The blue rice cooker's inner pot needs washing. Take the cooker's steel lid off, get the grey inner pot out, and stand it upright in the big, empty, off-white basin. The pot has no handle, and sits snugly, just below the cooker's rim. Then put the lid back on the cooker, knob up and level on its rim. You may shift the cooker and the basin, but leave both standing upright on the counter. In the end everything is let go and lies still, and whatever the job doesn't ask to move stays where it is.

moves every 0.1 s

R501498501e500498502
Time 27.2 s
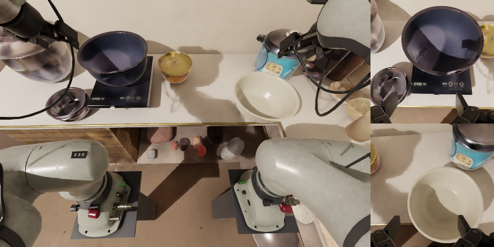C559 R590586369499588547600502500088e576536220 L408579366499586551600500502088e429537216

R504494505e499493507
R509487512499501499500e498484515
R513482519497502499500e496475525
R516478525497503499500e496470534
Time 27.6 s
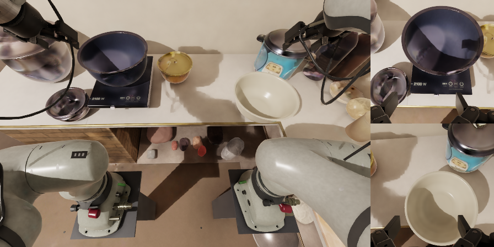C559 R594580374501589545600501497088e575530227 L408579366499586551600500502088e429537216

R518475530497503499500e495469540
R521474536496502499500e496468547
R523475543495502499500e498467556
R526478550495502499500e500470564
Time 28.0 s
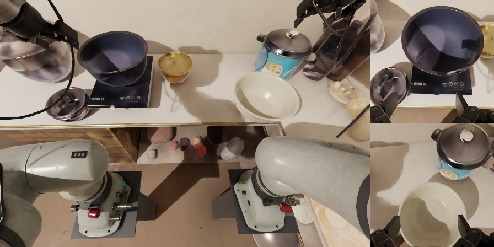C559 R603570390504591540600498493088e575517247 L408579366499586551600500502088e429537216

R526482554496502499500e502475567
R527487557496502499500e505481571
R529494560495502500500e509488575
R530502563495501500500e512495579
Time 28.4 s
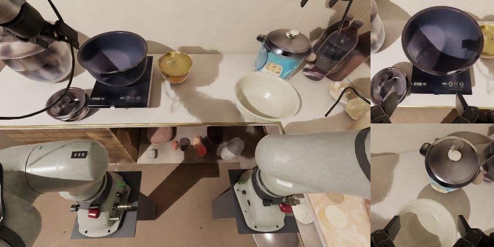C559 R614567411506593535599497490088e577510273 L408579366499586551600500502088e429537216

R531508563495500500500e514503578
R529515561496500501500e517511575
R528521558496500501500e519518570
R528527553496500501500e520524566
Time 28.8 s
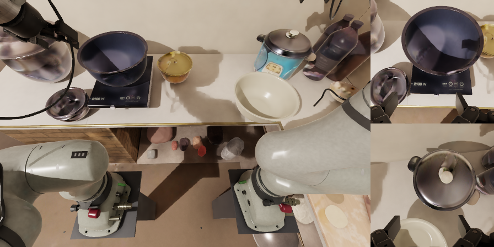C559 R629576440506596529599497490088e585515307 L408579366499586551600500502088e429537216

R527532548496500502500e521529560
R526533542497500502500e521532553
R523533536498500502500e520533545
R518532531498500502500e517532538
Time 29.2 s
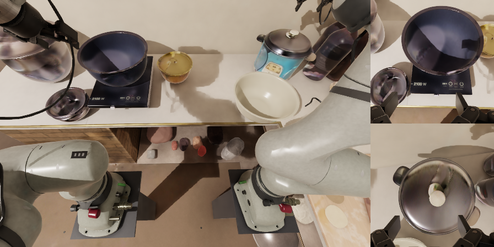C559 R640591456504597524599498490088e593528328 L408579366499586551600500502088e429537216

R515529524498500502500e515530531
R513524518e513526524
R508516512499499502500e509518515
R504508507e505511509
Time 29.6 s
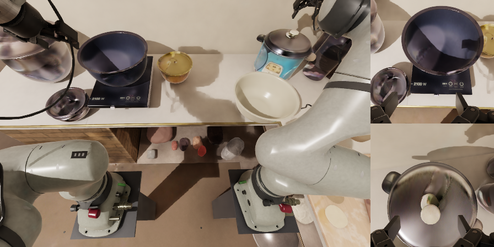C559 R644601463502597522599500490088e598537336 L408579366499586551600500502088e429537216

R502502503e502505504
hold
hold
hold
hold
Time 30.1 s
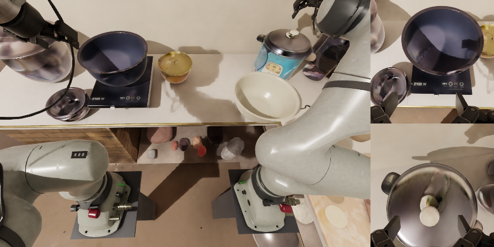C559 R645601463502598522600501490088e598538337 L408579366499586551600500502088e429537216

R498510499500500500478
R498520497500500500478
R499527498501500500481
R499523498501500500491
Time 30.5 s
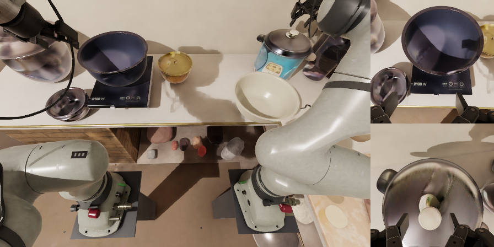C559 R644610462501598522600501490066e598537337 L408579366499586551600500502088e429537216

R499513499
R499510499
R500510500
R500511500
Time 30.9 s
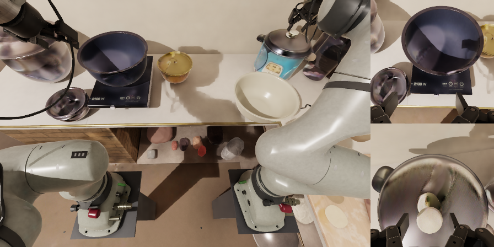C559 R644615462501598522600501490066e597537337 L408579366499586551600500502088e429537216

R500506501
R500504502
R500506502
R500509502
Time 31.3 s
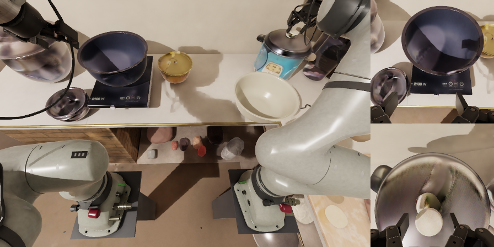C559 R644617462501598522600501490066e598537337 L408579366499586551600500502088e429537216

R500509501
R499507501
R499504501
R500501502
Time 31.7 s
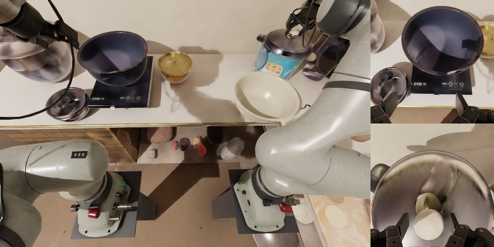C559 R644619461501598522600501490066e598537337 L408579366499586551600500502088e429537216

hold
hold
hold
hold
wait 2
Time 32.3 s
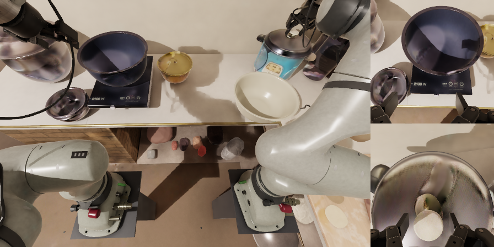C559 R644619462501597522600501490066e598538337 L408579366499586551600500502088e429537216

hold
hold
R500500500500500500460
R500500500500500500460
R500500500500500500460
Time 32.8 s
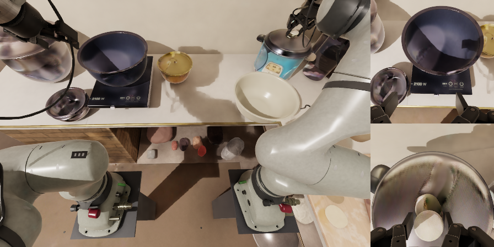C559 R644619462501597522600501490048e598538337 L408579366499586551600500502088e429537216

R500500500500500500460
R500500500500500500460
R499500500500500500460
R497487498500500500460
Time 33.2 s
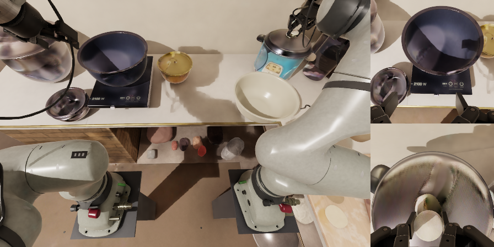C559 R644619462501597523600501490043e597537337 L408579366499586551600500502088e429537216

R495474497
R484475489
R474488484
R469502481
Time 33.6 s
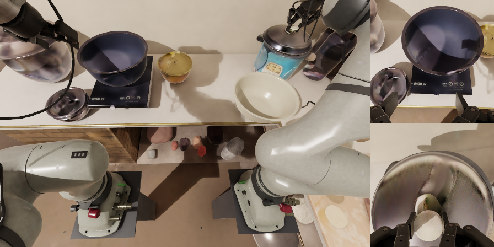C559 R636612458501598522600502491043e594531332 L408579366499586551600500502088e429537216

R471501482
R474498481
R473498482
R472500482
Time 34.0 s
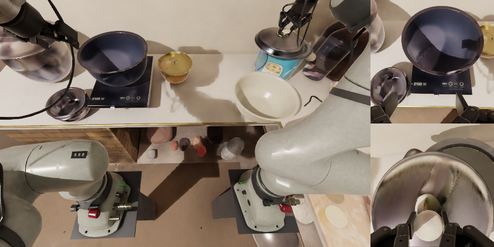C559 R623612451501598522600501491043e589524324 L408579366499586551600500502088e429537216

R472500482
R472499482
R472499482
R472499482
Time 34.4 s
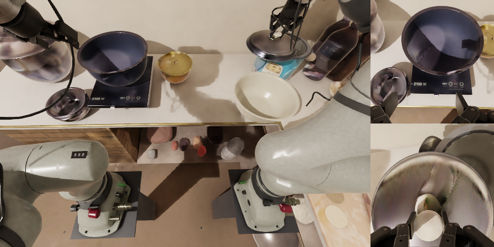C559 R611612444501598522600501491043e584519316 L408579366499586551600500502088e429537216

R473499482
R473499482
R473499482
R473500482
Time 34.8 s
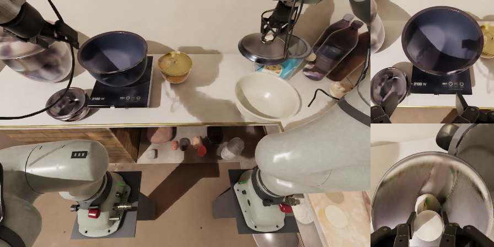C559 R599612437501598522600501491043e580515308 L408579366499586551600500502088e429537216

R473500482
R472501482
R472501482
R473502483
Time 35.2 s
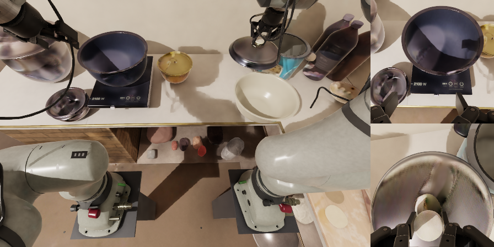C559 R586613429501598522600501491043e578513301 L408579366499586551600500502088e429537216

R473502483
R473504483
R473504482
R473506482
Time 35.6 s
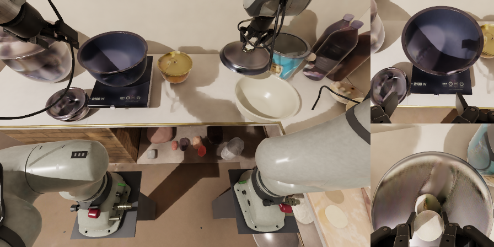C559 R574615422501598522600501491043e575511295 L408579366499586551600500502088e429537216

R473506483
R473506484
R474506484
R474506483
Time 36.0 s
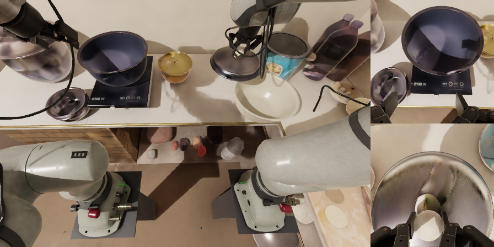C559 R563617417501598522600501491043e573510291 L408579366499586551600500502088e429537216

R473506483
R473506483
R474506483
R474506483
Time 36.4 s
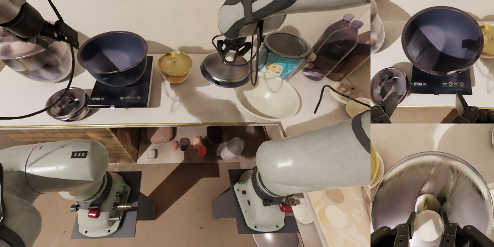C559 R550621409501598522600501491043e571510287 L408579366499586551600500502088e429537216

R473505484
R473506484
R473506484
R474507483
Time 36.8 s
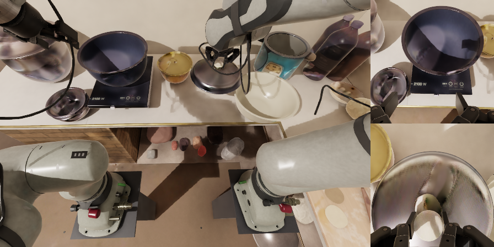C559 R539623403501598522600501491043e570510285 L408579366499586551600500502088e429537216

R474506484
R475509484
R475512485
R478518487
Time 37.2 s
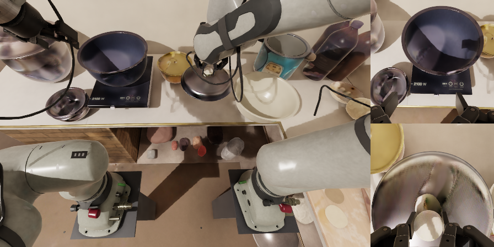C559 R528627396501598522600501491043e568510284 L408579366499586551600500502088e429537216

R480522489
R485527493
R488529494
R493532497
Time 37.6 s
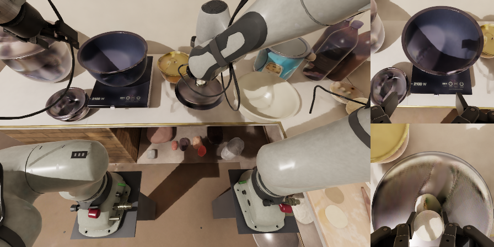C559 R520640391501598522600501491043e567511291 L408579366499586551600500502088e429537216

R496532498
R496532499
R496532499
R498518500
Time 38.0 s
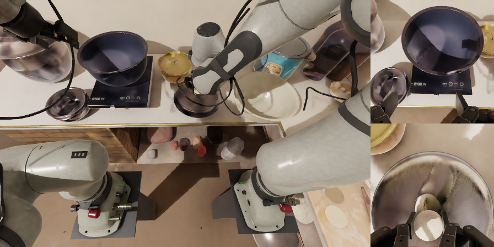C559 R518652390501598522600501490043e566513302 L408579366499586551600500502088e429537216

R499515501
R498515501
R497520499
R499517501
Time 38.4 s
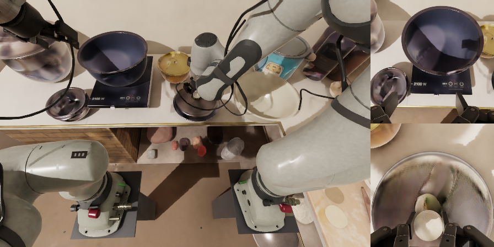C559 R517661390501598522600501490043e566516310 L408579366499586551600500502088e429537216

R501510502
R499509500
R499506500
R500504502
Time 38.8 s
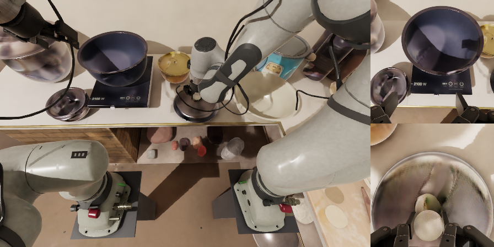C559 R517664390501597522600501490043e565518313 L408579366499586551600500502088e429537216

R500505501
R500508500
R500508501
R500506501
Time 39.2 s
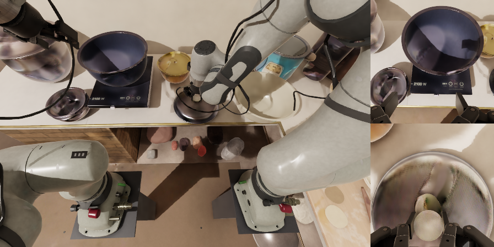C559 R517667390501597522600501490043e565519316 L408579366499586551600500502088e429537216

R500503501
hold
hold
hold
hold
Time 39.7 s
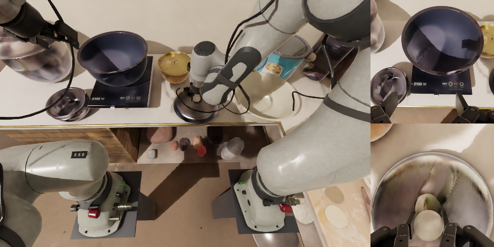C559 R517668390501597522600501490043e565519316 L408579366499586551600500502088e429537216

R500500500500500500517
R500500500500500500517
R501484501500500500517
R502469501500500500511
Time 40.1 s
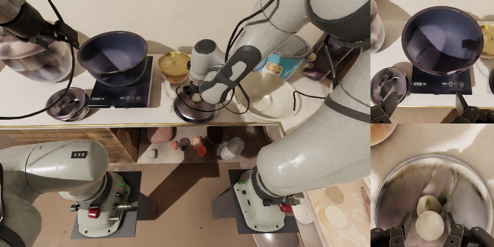C559 R517664391501597523600501490059e565518313 L408579366499586551600500502088e429537216

R514456506499500499500
R523455511497499499500
R528456517496498500500
R525457517497498501500
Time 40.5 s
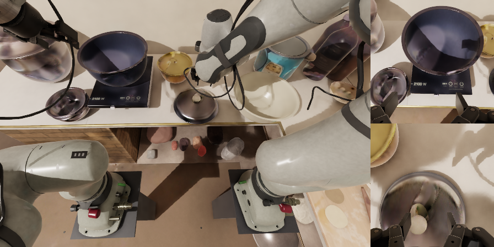C559 R527644397501598521600500491060e568512298 L408579366499586551600500502088e429537216

R523458515497499500500
R525458515497499500500
R523465515497499500500
R519473512
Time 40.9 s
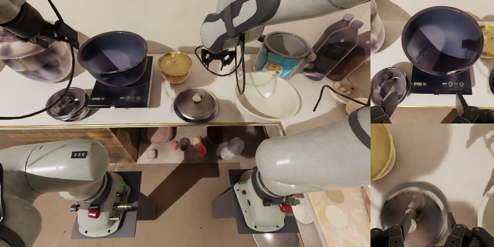C559 R537627404501598519600500492060e569511291 L408579366499586551600500502088e429537216

R519484513498498500500
R522486515498498501500
R525493518497499501500
R525498518497499500500
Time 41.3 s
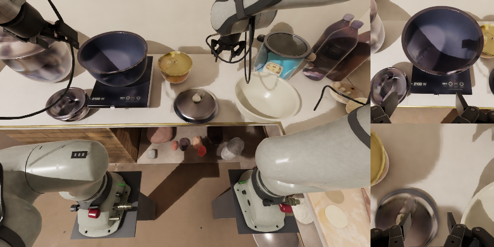C559 R547622411501599516600500494060e571511293 L408579366499586551600500502088e429537216

R525501519497498500500
R526500519
R526499519498499500500
R525500518497498500500
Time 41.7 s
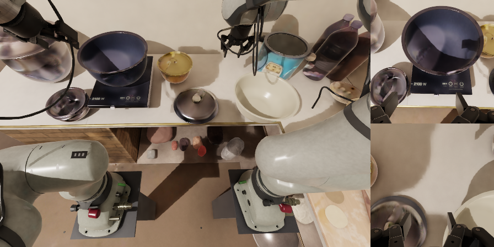C559 R558622419501599514600500495060e573512300 L408579366499586551600500502088e429537216

R525500519497498500500
R526500520
R525500519498499500500
R525500518497498500500
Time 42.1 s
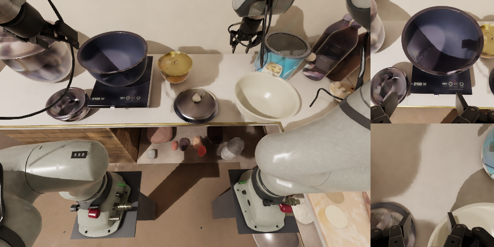C559 R568622426501599512600500496060e576514307 L408579366499586551600500502088e429537216

R525500519497498501500
R526500520
R525500519498499501500
R524499519497498500500
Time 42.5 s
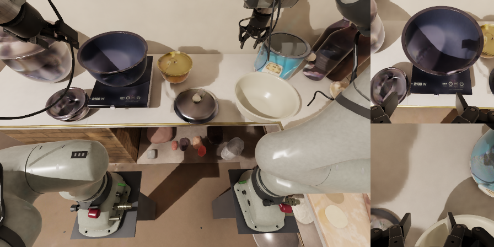C559 R581621436500600509600500498060e580518316 L408579366499586551600500502088e429537216

R525499520497498500500
R526500520
R526500519498499501500
R525500518497498501500
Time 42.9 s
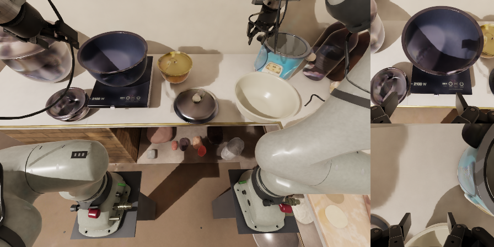C559 R592621444500600506600500500060e584523324 L408579366499586551600500502088e429537216

R524499520497498500500
R525500520
R525499519498499500500
R525499519497498501500
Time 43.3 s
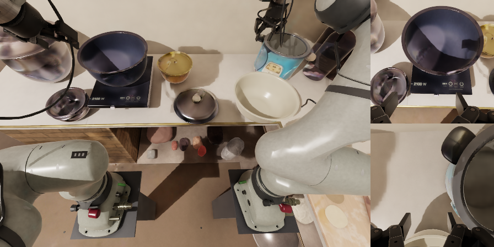C559 R603621452500600504600500501060e588530332 L408579366499586551600500502088e429537216

R514500512
R512500510
R512499509
R516499512498499501500
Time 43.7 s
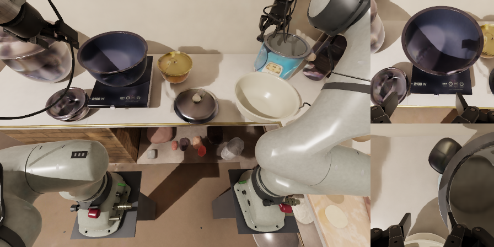C559 R610620457500600502600500502060e590535338 L408579366499586551600500502088e429537216

R510502508
R506501506
R506499504
R507499505
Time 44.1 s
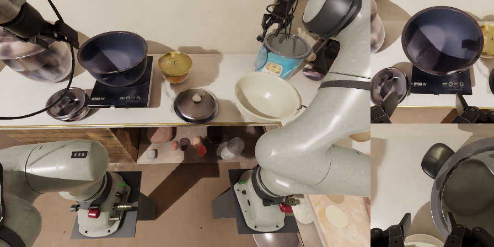C559 R613620459500600501600500503060e592540341 L408579366499586551600500502088e429537216

R506501505
R505501504499499500500
R505500503
R506500504
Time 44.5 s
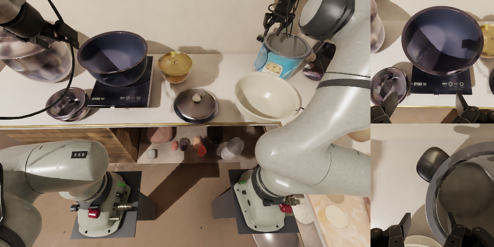C559 R616620461500600501600500503060e593543343 L408579366499586551600500502088e429537216

R504501503
R502501501
hold
hold
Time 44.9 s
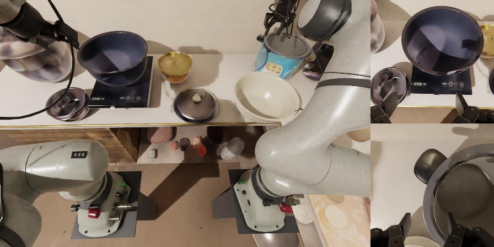C559 R617621462500600501600500503060e593545345 L408579366499586551600500502088e429537216

hold
R498512498
R497523498499499501500
R497527499
R498522500
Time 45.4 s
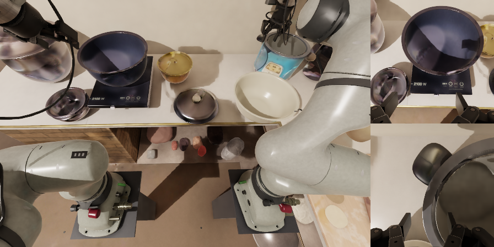C559 R616629461500600499600501504060e594546345 L408579366499586551600500502088e429537216

R499509499
R500509499
R500510499
R500513500
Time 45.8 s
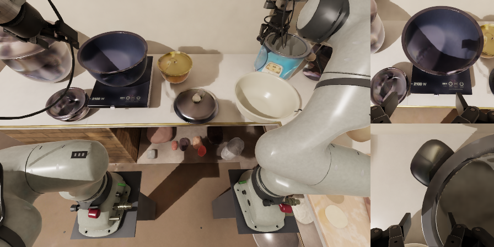C559 R616633461499600499600501504060e594546345 L408579366499586551600500502088e429537216

R500508501
R500505500
R499505500
R499508500
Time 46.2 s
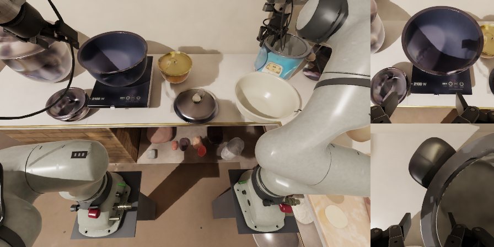C559 R616636461499600499600501504060e594547346 L408579366499586551600500502088e429537216

R500509500
R500508500
R500506500
R500502500
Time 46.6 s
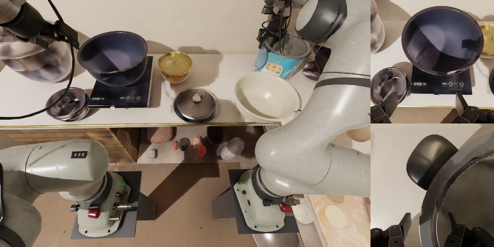C559 R616639461499600499600501504060e594547346 L408579366499586551600500502088e429537216

hold
hold
hold
R500500500500500500460 L510503507499499500500
R500500500500500500460 L520507514497499500500
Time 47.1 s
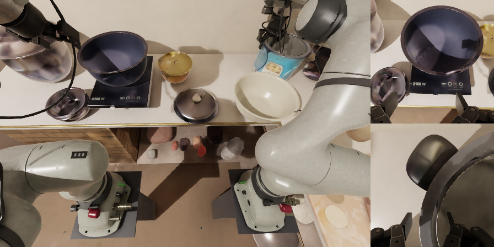C559 R616639461499600499600501504051e594547346 L410580368498586550600500503088e429536217

R500500500500500500460 L528509520496499500500
R500500500500500500460 L526508521496498499500
R500500500500500500463 L525507518497498499500
R499500500500500500473 L526507518496498500500
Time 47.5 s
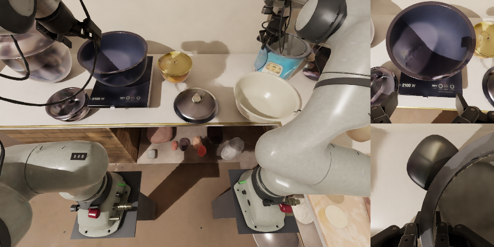C559 R616639461500600499600501504024e594547346 L421584375498589545600500505088e429527227

R498494500500500500476 L527507519496498500500
R495489500500500500476 L526507520496498499500
R481489501500500501476 L526508519497498499500
R466490501 L526508518497498500500
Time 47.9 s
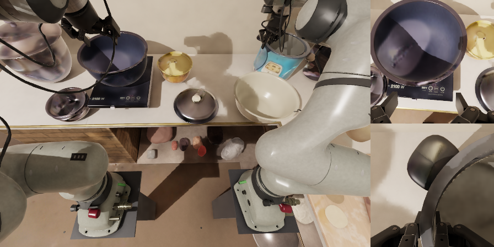C559 R613637461500600499600500505023e593546346 L432587383497592540600500508088e430520238

R456493502 L527508518496498500500
R458493503 L525508519496498499500
R464492503501499500490 L524507519496498499500
R465492503 L525507518497498500500
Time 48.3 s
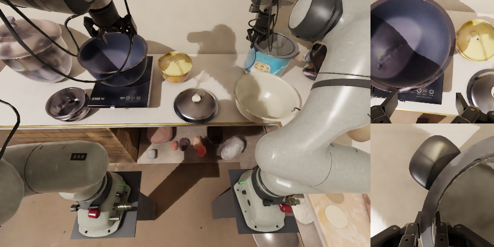C559 R597637462500600499600500505022e587545346 L444591391497594535599499510088e431514251

R461492503 L526507518496498500500
R461492504 L524508518496498500500
R463492503500499501490 L524507519496498500500
R464491502 L525508519496498500500
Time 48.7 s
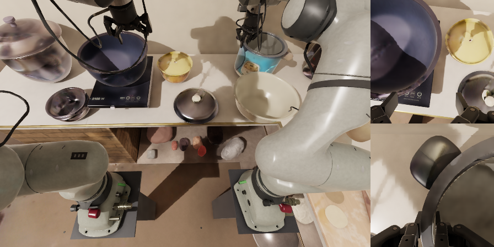C559 R583637462500600499600501506022e582544346 L455594398497595530599499513088e432511264

R463491501 L525508518496498500500
R461492500501499500490 L524507519496498500500
R462492498 L524507519496498501500
R463491496501498500490 L525507519496499501500
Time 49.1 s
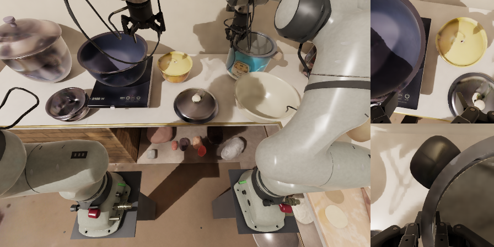C559 R568637461500600499600500508022e578543345 L466598406497597524599500515088e432510278

R464491495501497501490 L524507518496498500500
R464491494501497501490 L522507517497498500500
R464491492501496501490 L512503510
R464491491501496500490 L504500503
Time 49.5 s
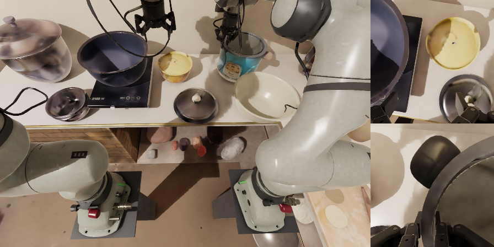C559 R554636458499600499599501513022e574541344 L474601411497598521599500517088e432511290

R464492490501496500490 L497498498
R465492489500497500490 L498499498
R467492488500497501490
R469491489501497501490
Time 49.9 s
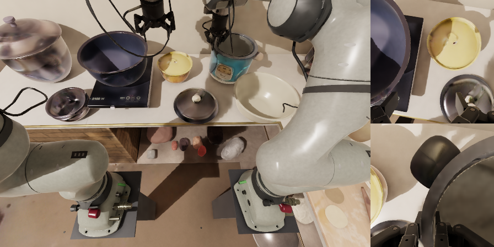C559 R541636453499600498598501518022e570538342 L473600411496598521599500517088e432511289

R479491493
R482492495501498500490
R483492496
R480492494500498500490
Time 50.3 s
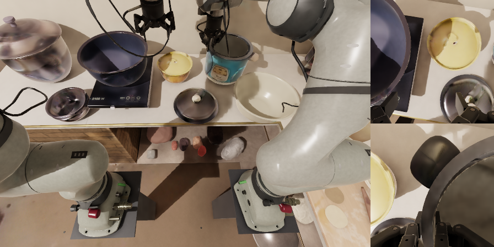C559 R534635450500600499598500521022e568537340 L473600411496598521599500517088e432511289

R481491495
R489491497501499501490
R493494499
R492495499
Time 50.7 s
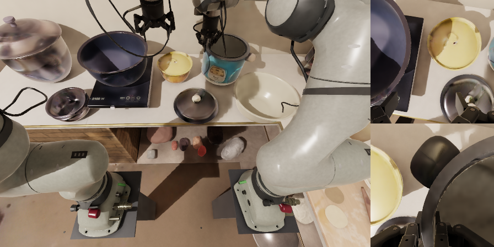C559 R531635449500600499598501522022e567536339 L473600411496598521599500517088e432511289

R489496499
R487496498500499500490
R487496499
R489495499
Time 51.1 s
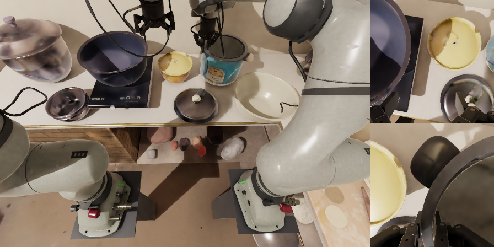C559 R528636448500600499597500523022e566537340 L473600411496598521599500517088e432511289

R493494500
R494494501
R494494501
R494494501
R494494501
R494493501
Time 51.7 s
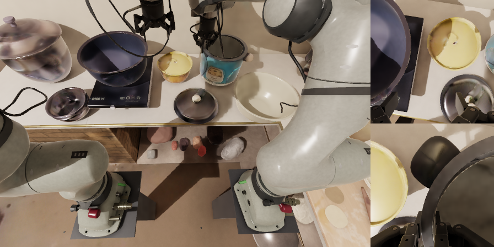C559 R527636448500600499597500523022e566537340 L473600411496598521599500517088e432511289

R496494500
R499497500
hold
hold
hold
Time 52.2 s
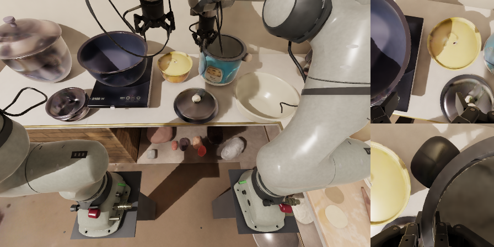C559 R526635448500600499597501523022e565537339 L473600411496598521599500517088e432511290

R501499500500500500528 L510503507499500499462
R501499500500500500528 L519507513499499499462
R501484500500500500528 L525510518499499499465
R506475500500500499519 L523510518499499500475
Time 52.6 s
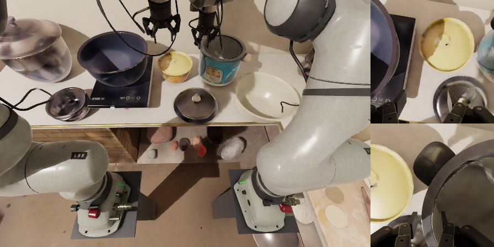C559 R526628449499600500597501523044e566535338 L481603416498598520598498518062e432513298

R516479502499500500510 L522507517500499500484
R525490503 L523508517500499500493
R534503506499500501500 L523509517
R534506507 L522508518499499499500
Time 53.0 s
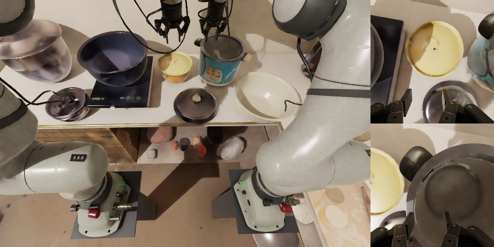C559 R536622450498600500597502523050e569533337 L490607422499598520598497518050e433517308

R532506506499499501500 L522508517
R533506506 L522508517
R534506506499500502500 L523508517499499500500
R533506507 L523508517
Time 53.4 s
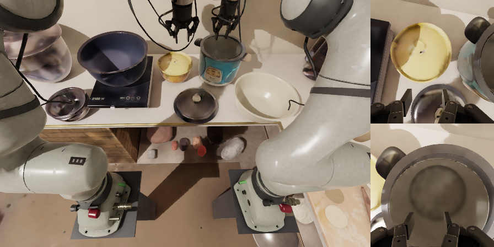C559 R549621453496600500597504523050e573533337 L500611429500598518598496519050e435523319

R533507506 L521508518499499499500
R532507507498500501500 L522508518
R532507507 L521508518500498500500
R534506508 L522508518
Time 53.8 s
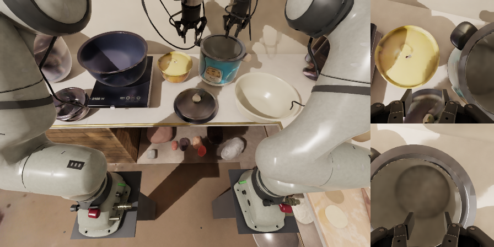C559 R563620456494600499597506523050e578535339 L510615435501598518598495520050e439530328

R533506506499500501500 L523508517500499500500
R531506506 L521507518499499499500
R520508504 L511504512
R517508503 L509504510
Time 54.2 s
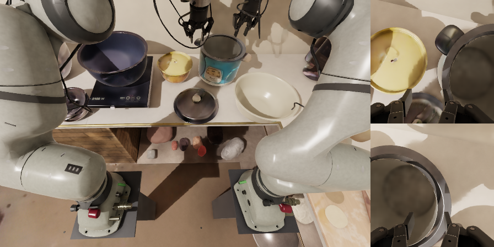C559 R573620458493600499597507523050e581537340 L518617441503599517598494521050e445538335

R516508503499500500500 L511504510
R522507504 L514505511
R515508503 L508505508
R504508501 L504502507500498500500
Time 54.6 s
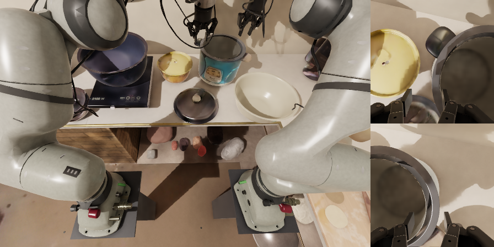C559 R579619459493600498597508523050e583538342 L522619443503599517598494521050e448543338

R500508499 L504501506
R502508499 L507503506
R504509499 L506504506
R502506501 L503502506
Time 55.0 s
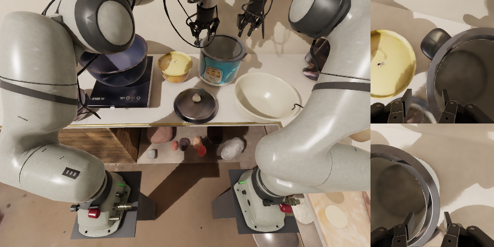C559 R579621459493600498597508523050e583539342 L525620445503599517597494522050e451547339

R501503501 L503502506499499500500
L504502506
L503501504
L500501502
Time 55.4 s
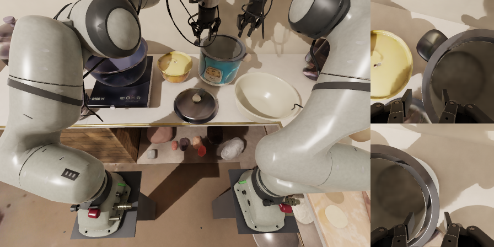C559 R579621459493600498597507523050e583539342 L527621447503599516597493522050e453550341

L498500501
L497500501
L498500501
L498500501
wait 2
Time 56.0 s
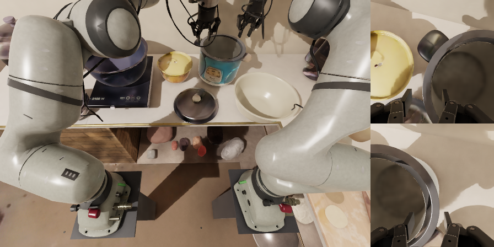C559 R579621459493600498597507523050e583539342 L526621447503599516597494523050e453550341

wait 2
R499512500 L504515500
R498525501 L508529499501500499500
R498521501 L508524500
R499518501 L502519501
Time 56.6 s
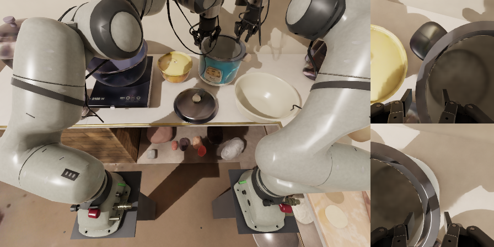C559 R579629460493600498597507523050e583541343 L529630446504599517597493522050e453552342

R500517499 L498516501
R501525499 L499525500
R501526500 L499526501
R504512501 L495513500
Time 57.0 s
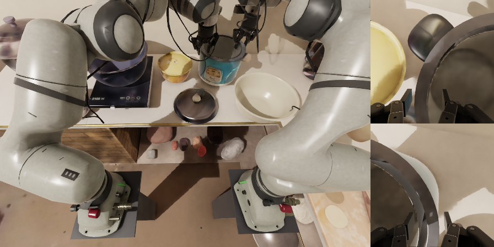C559 R579638460493600498597507523050e584543345 L528639447503599517597493523050e453554343

R507503501 L492503498
R509499502 L491499497
R509500502 L491499497
R506500501 L495500498
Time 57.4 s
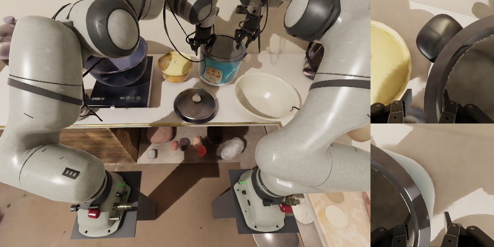C559 R582639461493600498597507523050e584543345 L525639446503598517597493523050e451551342

R504498500 L496498498
R504492500 L496492498
R504486500 L496486499
R504479500 L496480499
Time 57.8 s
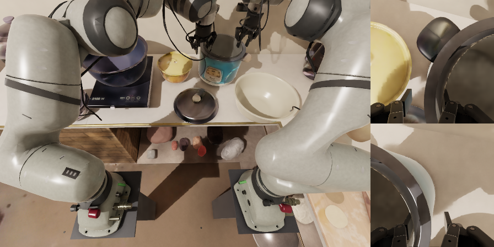C559 R582635461493600498597508523050e584543345 L525636446504598518597492523050e450549341

R505477500 L496477498
R505477500 L496477498
R504477500 L496477498
R504487500 L495487499
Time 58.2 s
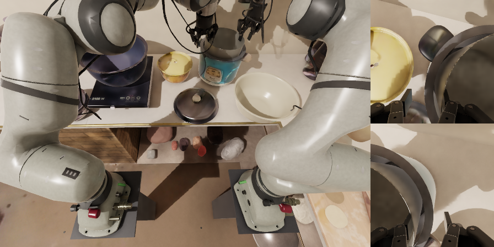C559 R582626461493600498597508523050e584541344 L525627446504598518597492523050e450547340

R505496500 L496496499
R505502500 L496501499
R505500501 L496500500
R505499501 L496499500
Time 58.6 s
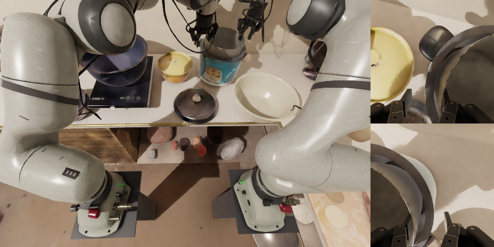C559 R581626460493600497597508523050e584541344 L525626446504598517597492523050e450547340

R505499501 L496499499
R505499501 L496499499
R505499501 L496499499
R505499501 L496499499
R505499500 L496499499
R505500500 L496499499
R505500500 L496499499
R505500500 L496500499
R505499501 L496500499
R505499501 L496499499
R502499500501500500460 L496499500
R500499499501500500460 L496499500
R497499499501500500460 L496499499
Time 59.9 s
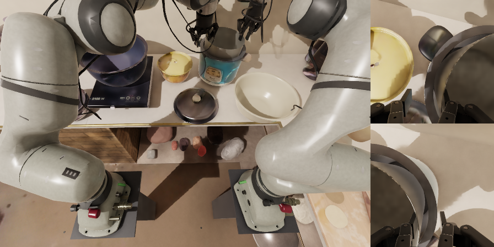C559 R580626460492600498597509523032e584541343 L525626446504598517597492523050e450547340

R497499498500500499463 L495500499
R497500499500501499473 L494500500
R498499498500501499483 L494500500
R501499499501501499492 L499498501
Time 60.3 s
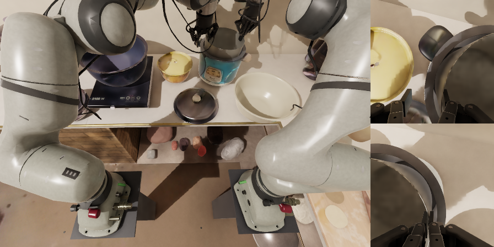C559 R576625459492600497597509523004e582540343 L525626446504598517597492523050e451547340

R501499499 L506497502
R500500499 L505483502
R497500498 L502470501
R495498498 L499467500
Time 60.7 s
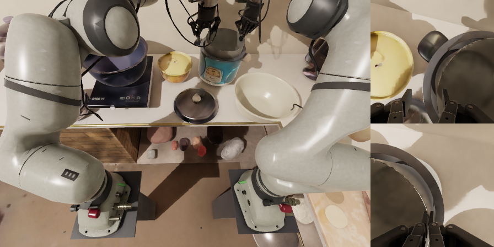C559 R577626459493600498597508523004e582539342 L526618447503598517597493523050e452547339

R496482498 L489469496
R498466498 L481470494
R498457498 L476479489
R496461498 L480491485
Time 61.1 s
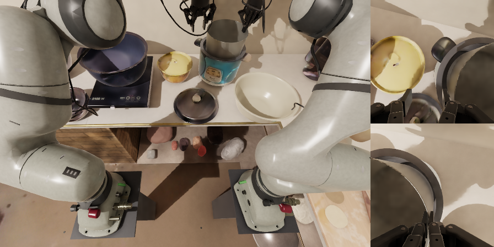C559 R577613459493600499597507523004e582537341 L518607444503599517597493523050e447540335

R496467499 L486504484
R496478499 L492502491
R501478493 L495506485502505500500
R505477488 L500515476504510501500
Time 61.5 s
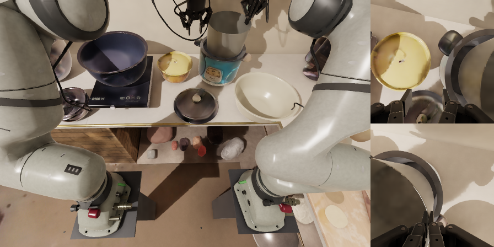C559 R578603458493600498597507522004e582536340 L514609438503598518598494517050e443532329

R512480478 L498522469505511501500
R516491471 L495519471506511501500
R518504469 L496518473506511501500
R517503472 L499520472506511501500
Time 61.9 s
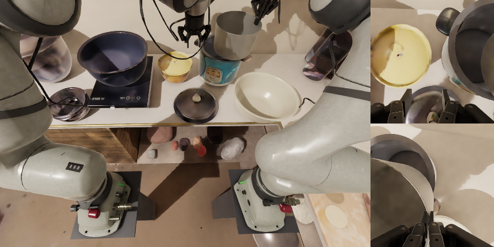C559 R586599448493600498597507522004e584527330 L513617426504597525600496500050e439523319

R515498472 L500520473505510501500
R515498471 L500519475505509501500
R516500471 L501518478505508500500
R517500471 L502518478504508499500
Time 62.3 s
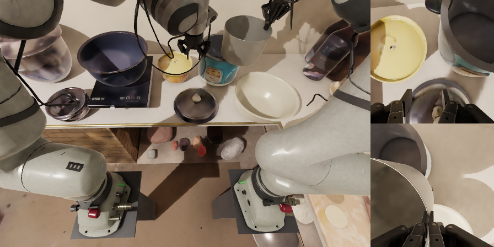C559 R594599436493600498597507522004e584520319 L513625415507595531599497486050e438519312

R516499472 L502517479504508499500
R516499472 L503517480504507499500
R516500472 L504518480504507499500
R516500471 L505518480503507499500
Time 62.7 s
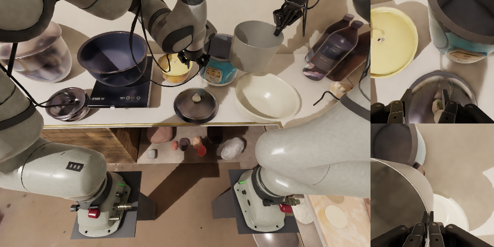C559 R603599425493600498597507522004e584516310 L514633407511593534597498475050e438518309

R516500471 L505518480503507499500
R516500472 L504517480504507499500
R516502472 L504518480504506499500
R516504473 L504518480504506499500
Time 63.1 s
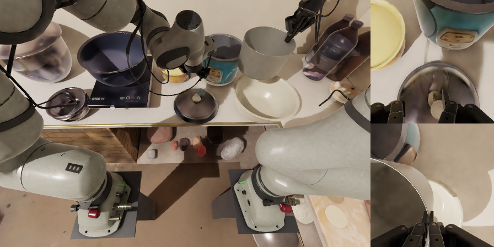C559 R611600413493600498597508522004e582513301 L516641398515592537594499465050e438517308

R515509473 L505518481504507499500
R514512475 L505518480504507499500
R513517476 L505519481503507499500
R512519478 L506518481503507499500
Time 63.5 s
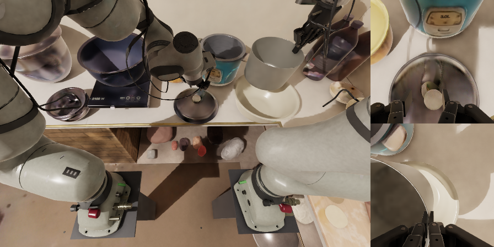C559 R619606403493600498597508522004e582511295 L517649390520590540589501455050e440518309

R506512487 L504511489502504499500
R504510490 L502503497
R504509489 L501498502
R506512485
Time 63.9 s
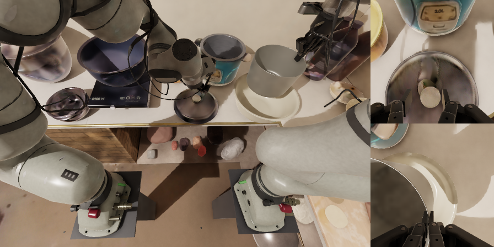C559 R622611397492600498597508522004e581511293 L518650389521589541588501453050e441519310

R503507491
R500504495
R501505494
R503506493
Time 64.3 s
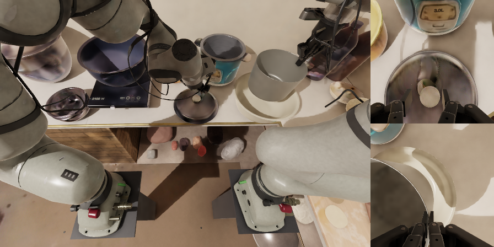C559 R624614395492600498597508522004e581511292 L518650388521589540588500453050e441519310

R502504494
R500503495
R500504494
R501504494
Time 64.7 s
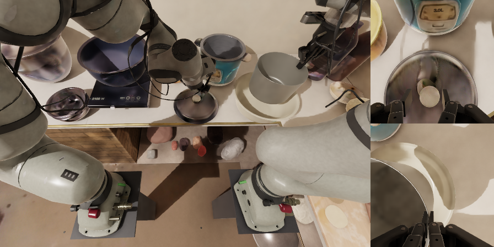C559 R626616393492600498597508522004e581511291 L518650388521589540588500453050e441519310

R501502496
R499501498
R498500499
R497499499
R497499499
R497499499
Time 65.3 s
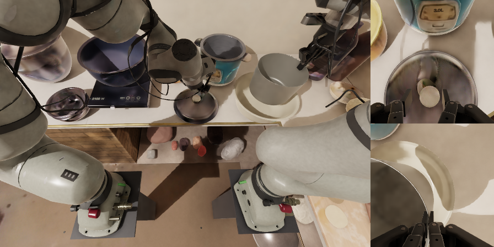C559 R626616392492600498597508523004e581511291 L518650388521589540588500453050e441519310

R498500499
hold
hold
hold
R499513500 L501510501500500500515
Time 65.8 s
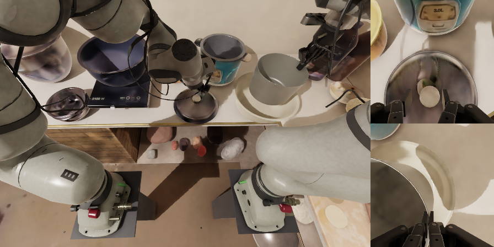C559 R625617392492600498597508522004e581511292 L518651388521589540588500453052e441519310

R498527500 L502520502500500500515
R498538501 L504528503500500499513
R499537502 L504526505
R499533502 L502521504
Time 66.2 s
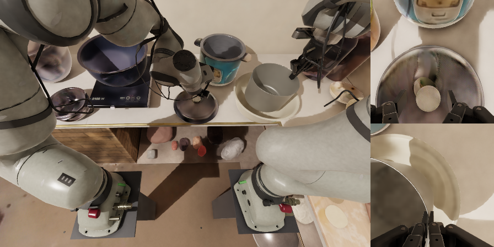C559 R625631391492600498597508522004e583512296 L518661389521589540588500453066e445523317

R499532501 L502517502
R500520501 L502510501
R501517501 L502509502
R500516502 L501510502
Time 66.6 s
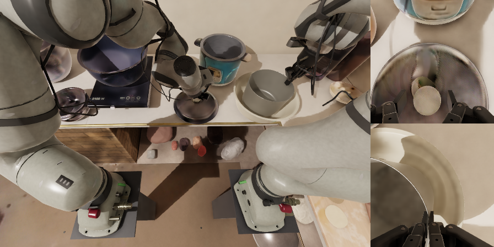C559 R624640391492600498597508522004e585513300 L519665389521589540588500453066e447526319

R500522501 L501513501
R500515501 L502509501
R500508501 L501502502
R500507501
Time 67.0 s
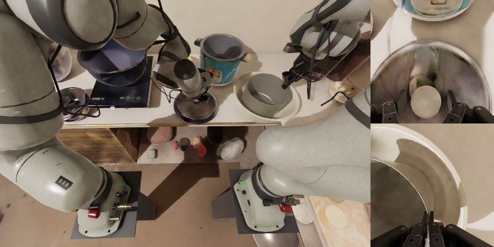C559 R624645391492600498597508522004e587514303 L519668389522589540588500453066e449528321

R500511501
R500509501
R500506501
R500506501
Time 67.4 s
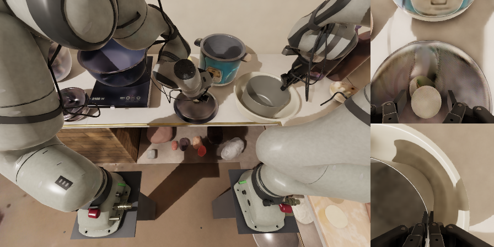C559 R624648391492600498597508522004e587514304 L519668389522589540588500453066e449528321

R500508501
R500509501
R500505501
R499504500
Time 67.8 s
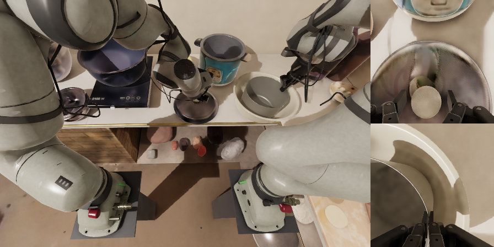C559 R625650392492600498597508522004e588515306 L519668389522589540588500453066e449528321

R499503500
R499503500
R499503500
R499503500
R499503500
R499503500
R499502500
R499502500
R499502500
R499502500
R499502500
R499502500
R499502500
R499502500
R499502500500500500531 L500500500500500500460
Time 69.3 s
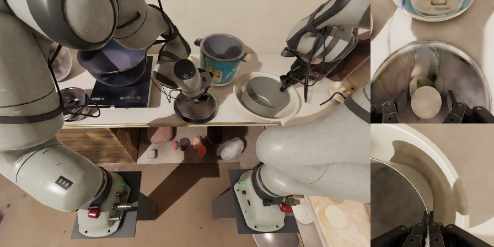C559 R625650392492600498597508523005e588515306 L519668389522589540588500453064e449528321

R499502500500500500531 L500500500500500500460
R499501500500499500528 L500500500500500500460
R502497501500500500519 L500500500500500500460
R502484499500500500510 L500499500500500500460
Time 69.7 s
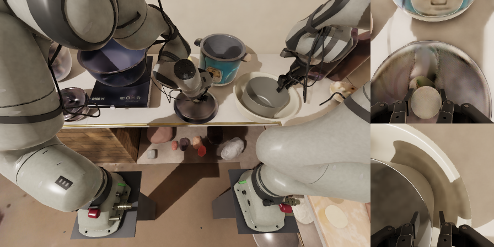C559 R624650392492600498597508523034e588515305 L519668389522589540588500453043e449527321

R501473499 L500499500500500501460
R501458499 L500484500500500501460
R503454499 L499469500500500500460
R506453499 L497451499
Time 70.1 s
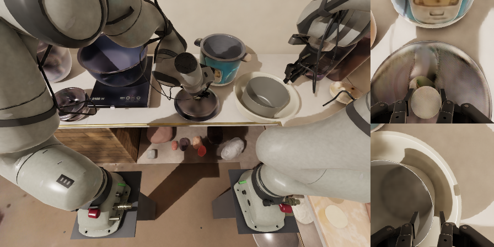C559 R625633392492600499597508523035e584512297 L520660390522589540588500453043e446524316

R507454499 L496446498
R508454499 L498446497
R509454499 L499446498
R508461499 L499446500
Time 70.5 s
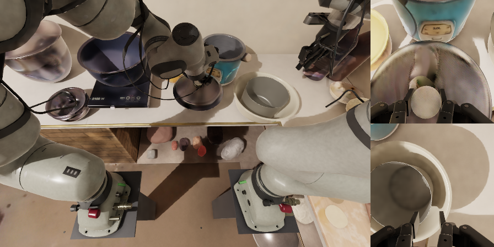C559 R628614392492600499597508523035e582511291 L519636390522589541588500453043e438515301

R507469499 L500446502
R504486499 L502455503
R502496499 L503463504
R500502498 L503471504
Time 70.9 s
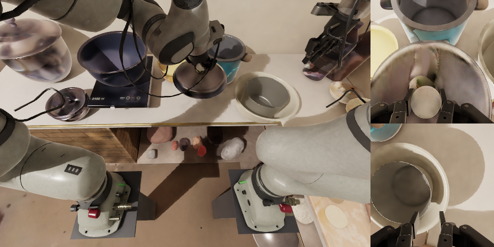C559 R629608392492600498597509523035e581510290 L520618392522589541588500453043e436512290

L507478512
L511484520
L515494528
L516499531
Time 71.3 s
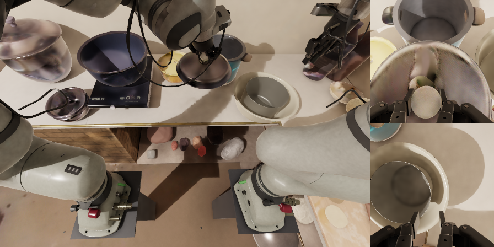C559 R629608392492600498597508523035e581510290 L525613401522589540588500453043e437513295

L516500529
L517499529
L516499529
L517500529
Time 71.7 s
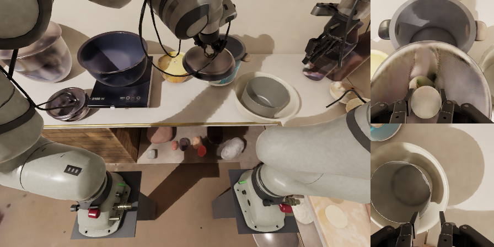C559 R629608392492600498597508523035e581510290 L532613413522589540588500453043e440518308

L516500529
L517499529
L517499529
L517499529
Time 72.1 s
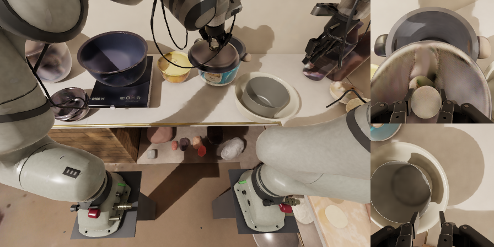C559 R629608392492600498597508523035e581510290 L538614423522589540588499453043e444524318

L516500529
L516499529
L517499529
L518499529
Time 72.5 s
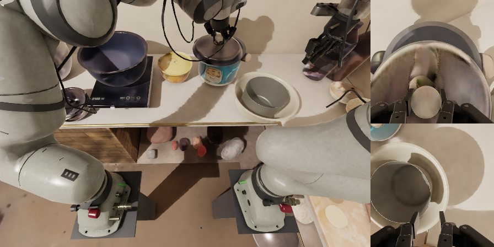C559 R629608392492600498597508523035e581510290 L545614437522589540588499453043e449534328

L518500529
L516499528
L510498517
L509499513
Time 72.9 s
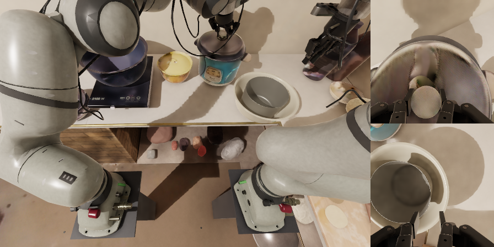C559 R629608392492600498597508523035e581510290 L550615447522589540588499453043e455544335

L509499513
L511500516
L508501510
L505502505
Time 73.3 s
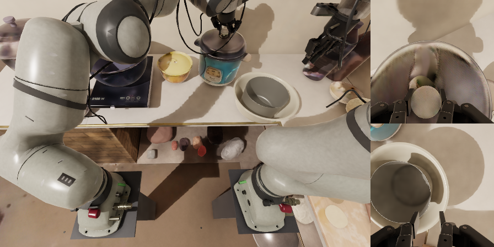C559 R629608392492600498597508523035e581510290 L553615452522589540588499453043e459550338

L503504503
L503506504
L503503502
L503501500
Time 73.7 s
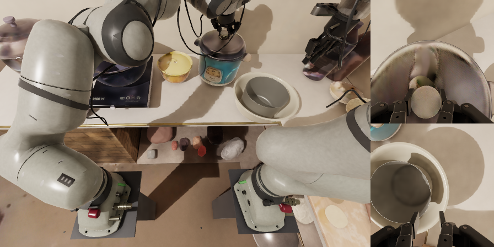C559 R629608392492600498597508523035e581510290 L554618453522589540588499453043e460553339

L502503499
L502507499
L502506500
L502502500
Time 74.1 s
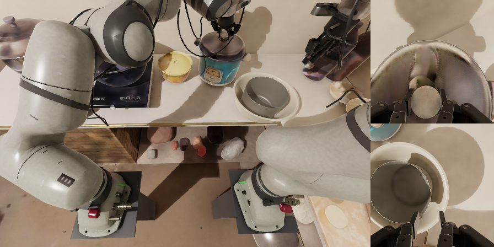C559 R629608392492600498597508523035e581510290 L554620453522589540588500453043e460553339

hold
L501499499
L501499499
L501499499
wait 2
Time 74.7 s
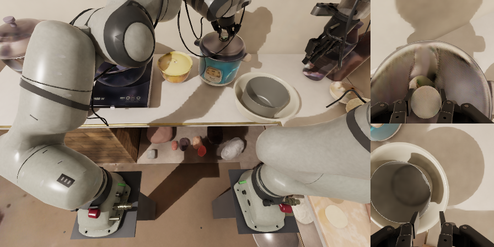C559 R629608392492600498597508523035e581510290 L554620453522589540588500453043e460553339

hold
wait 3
L500500499500500500532
L500500499500500500532
L500500500500500500532
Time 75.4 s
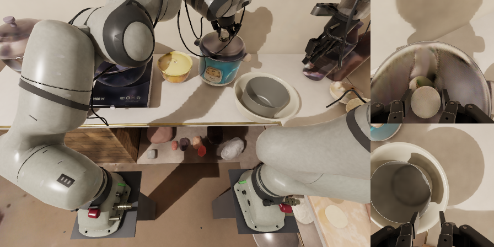C559 R629608392492600498597508523035e581510290 L554619453522589540588500453055e460552339

L500501500500500500524
L497489494499500500515
L495476488500500500507
L489460481
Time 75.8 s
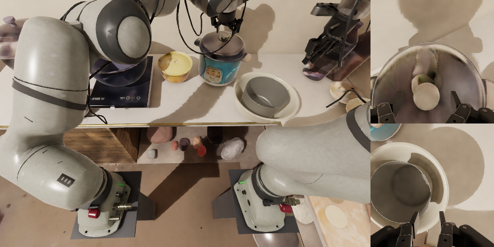C559 R629608392492600498597508523035e581510290 L553612450522589541588500453075e458548336

L488456477
L489464480
L492471484
L496488492
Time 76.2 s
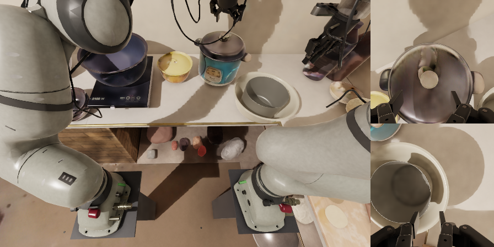C559 R629608392492600498597508523035e581510290 L549597443521589541588500453075e454537330

L498498497
L500504500
hold
hold
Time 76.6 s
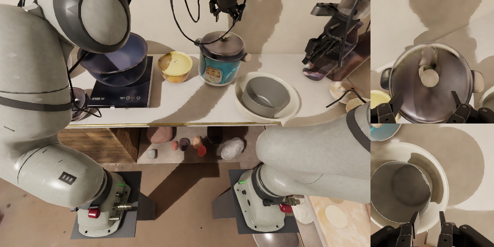C559 R629608392492600498597508523035e581510290 L549598443521589541588500453075e453536329

hold
hold
hold
hold
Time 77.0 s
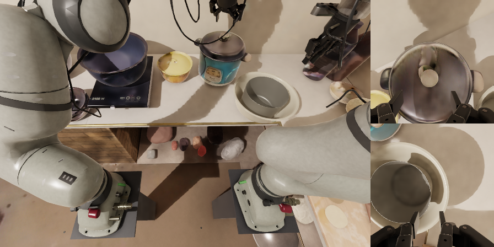C559 R629608392492600498597508523035e581510290 L549597442522589540588500453075e453536329

hold
hold
hold
hold
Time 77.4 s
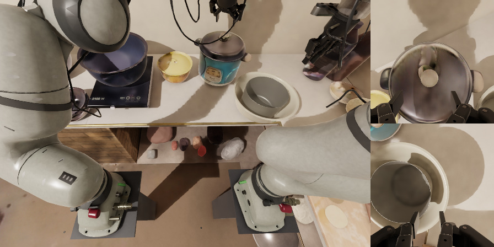C559 R629608392492600498597508523035e581510290 L549597442522589540588500453075e453536329

hold
hold
hold
hold
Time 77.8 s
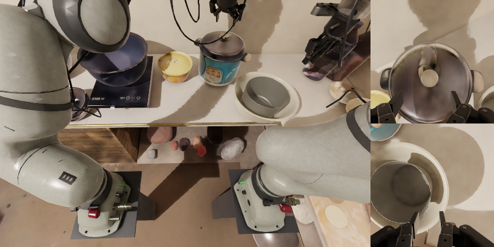C559 R629608392492600498597508523035e581510290 L549597443522589540588500453075e453536329

hold
hold
hold
hold
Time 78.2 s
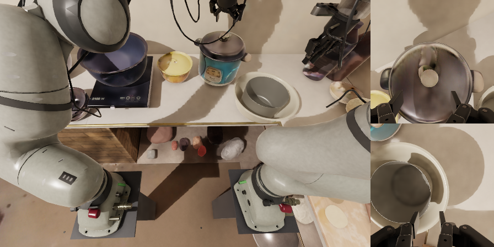C559 R629608392492600498597508523035e581510290 L549597443522589540588500453075e453536329

done
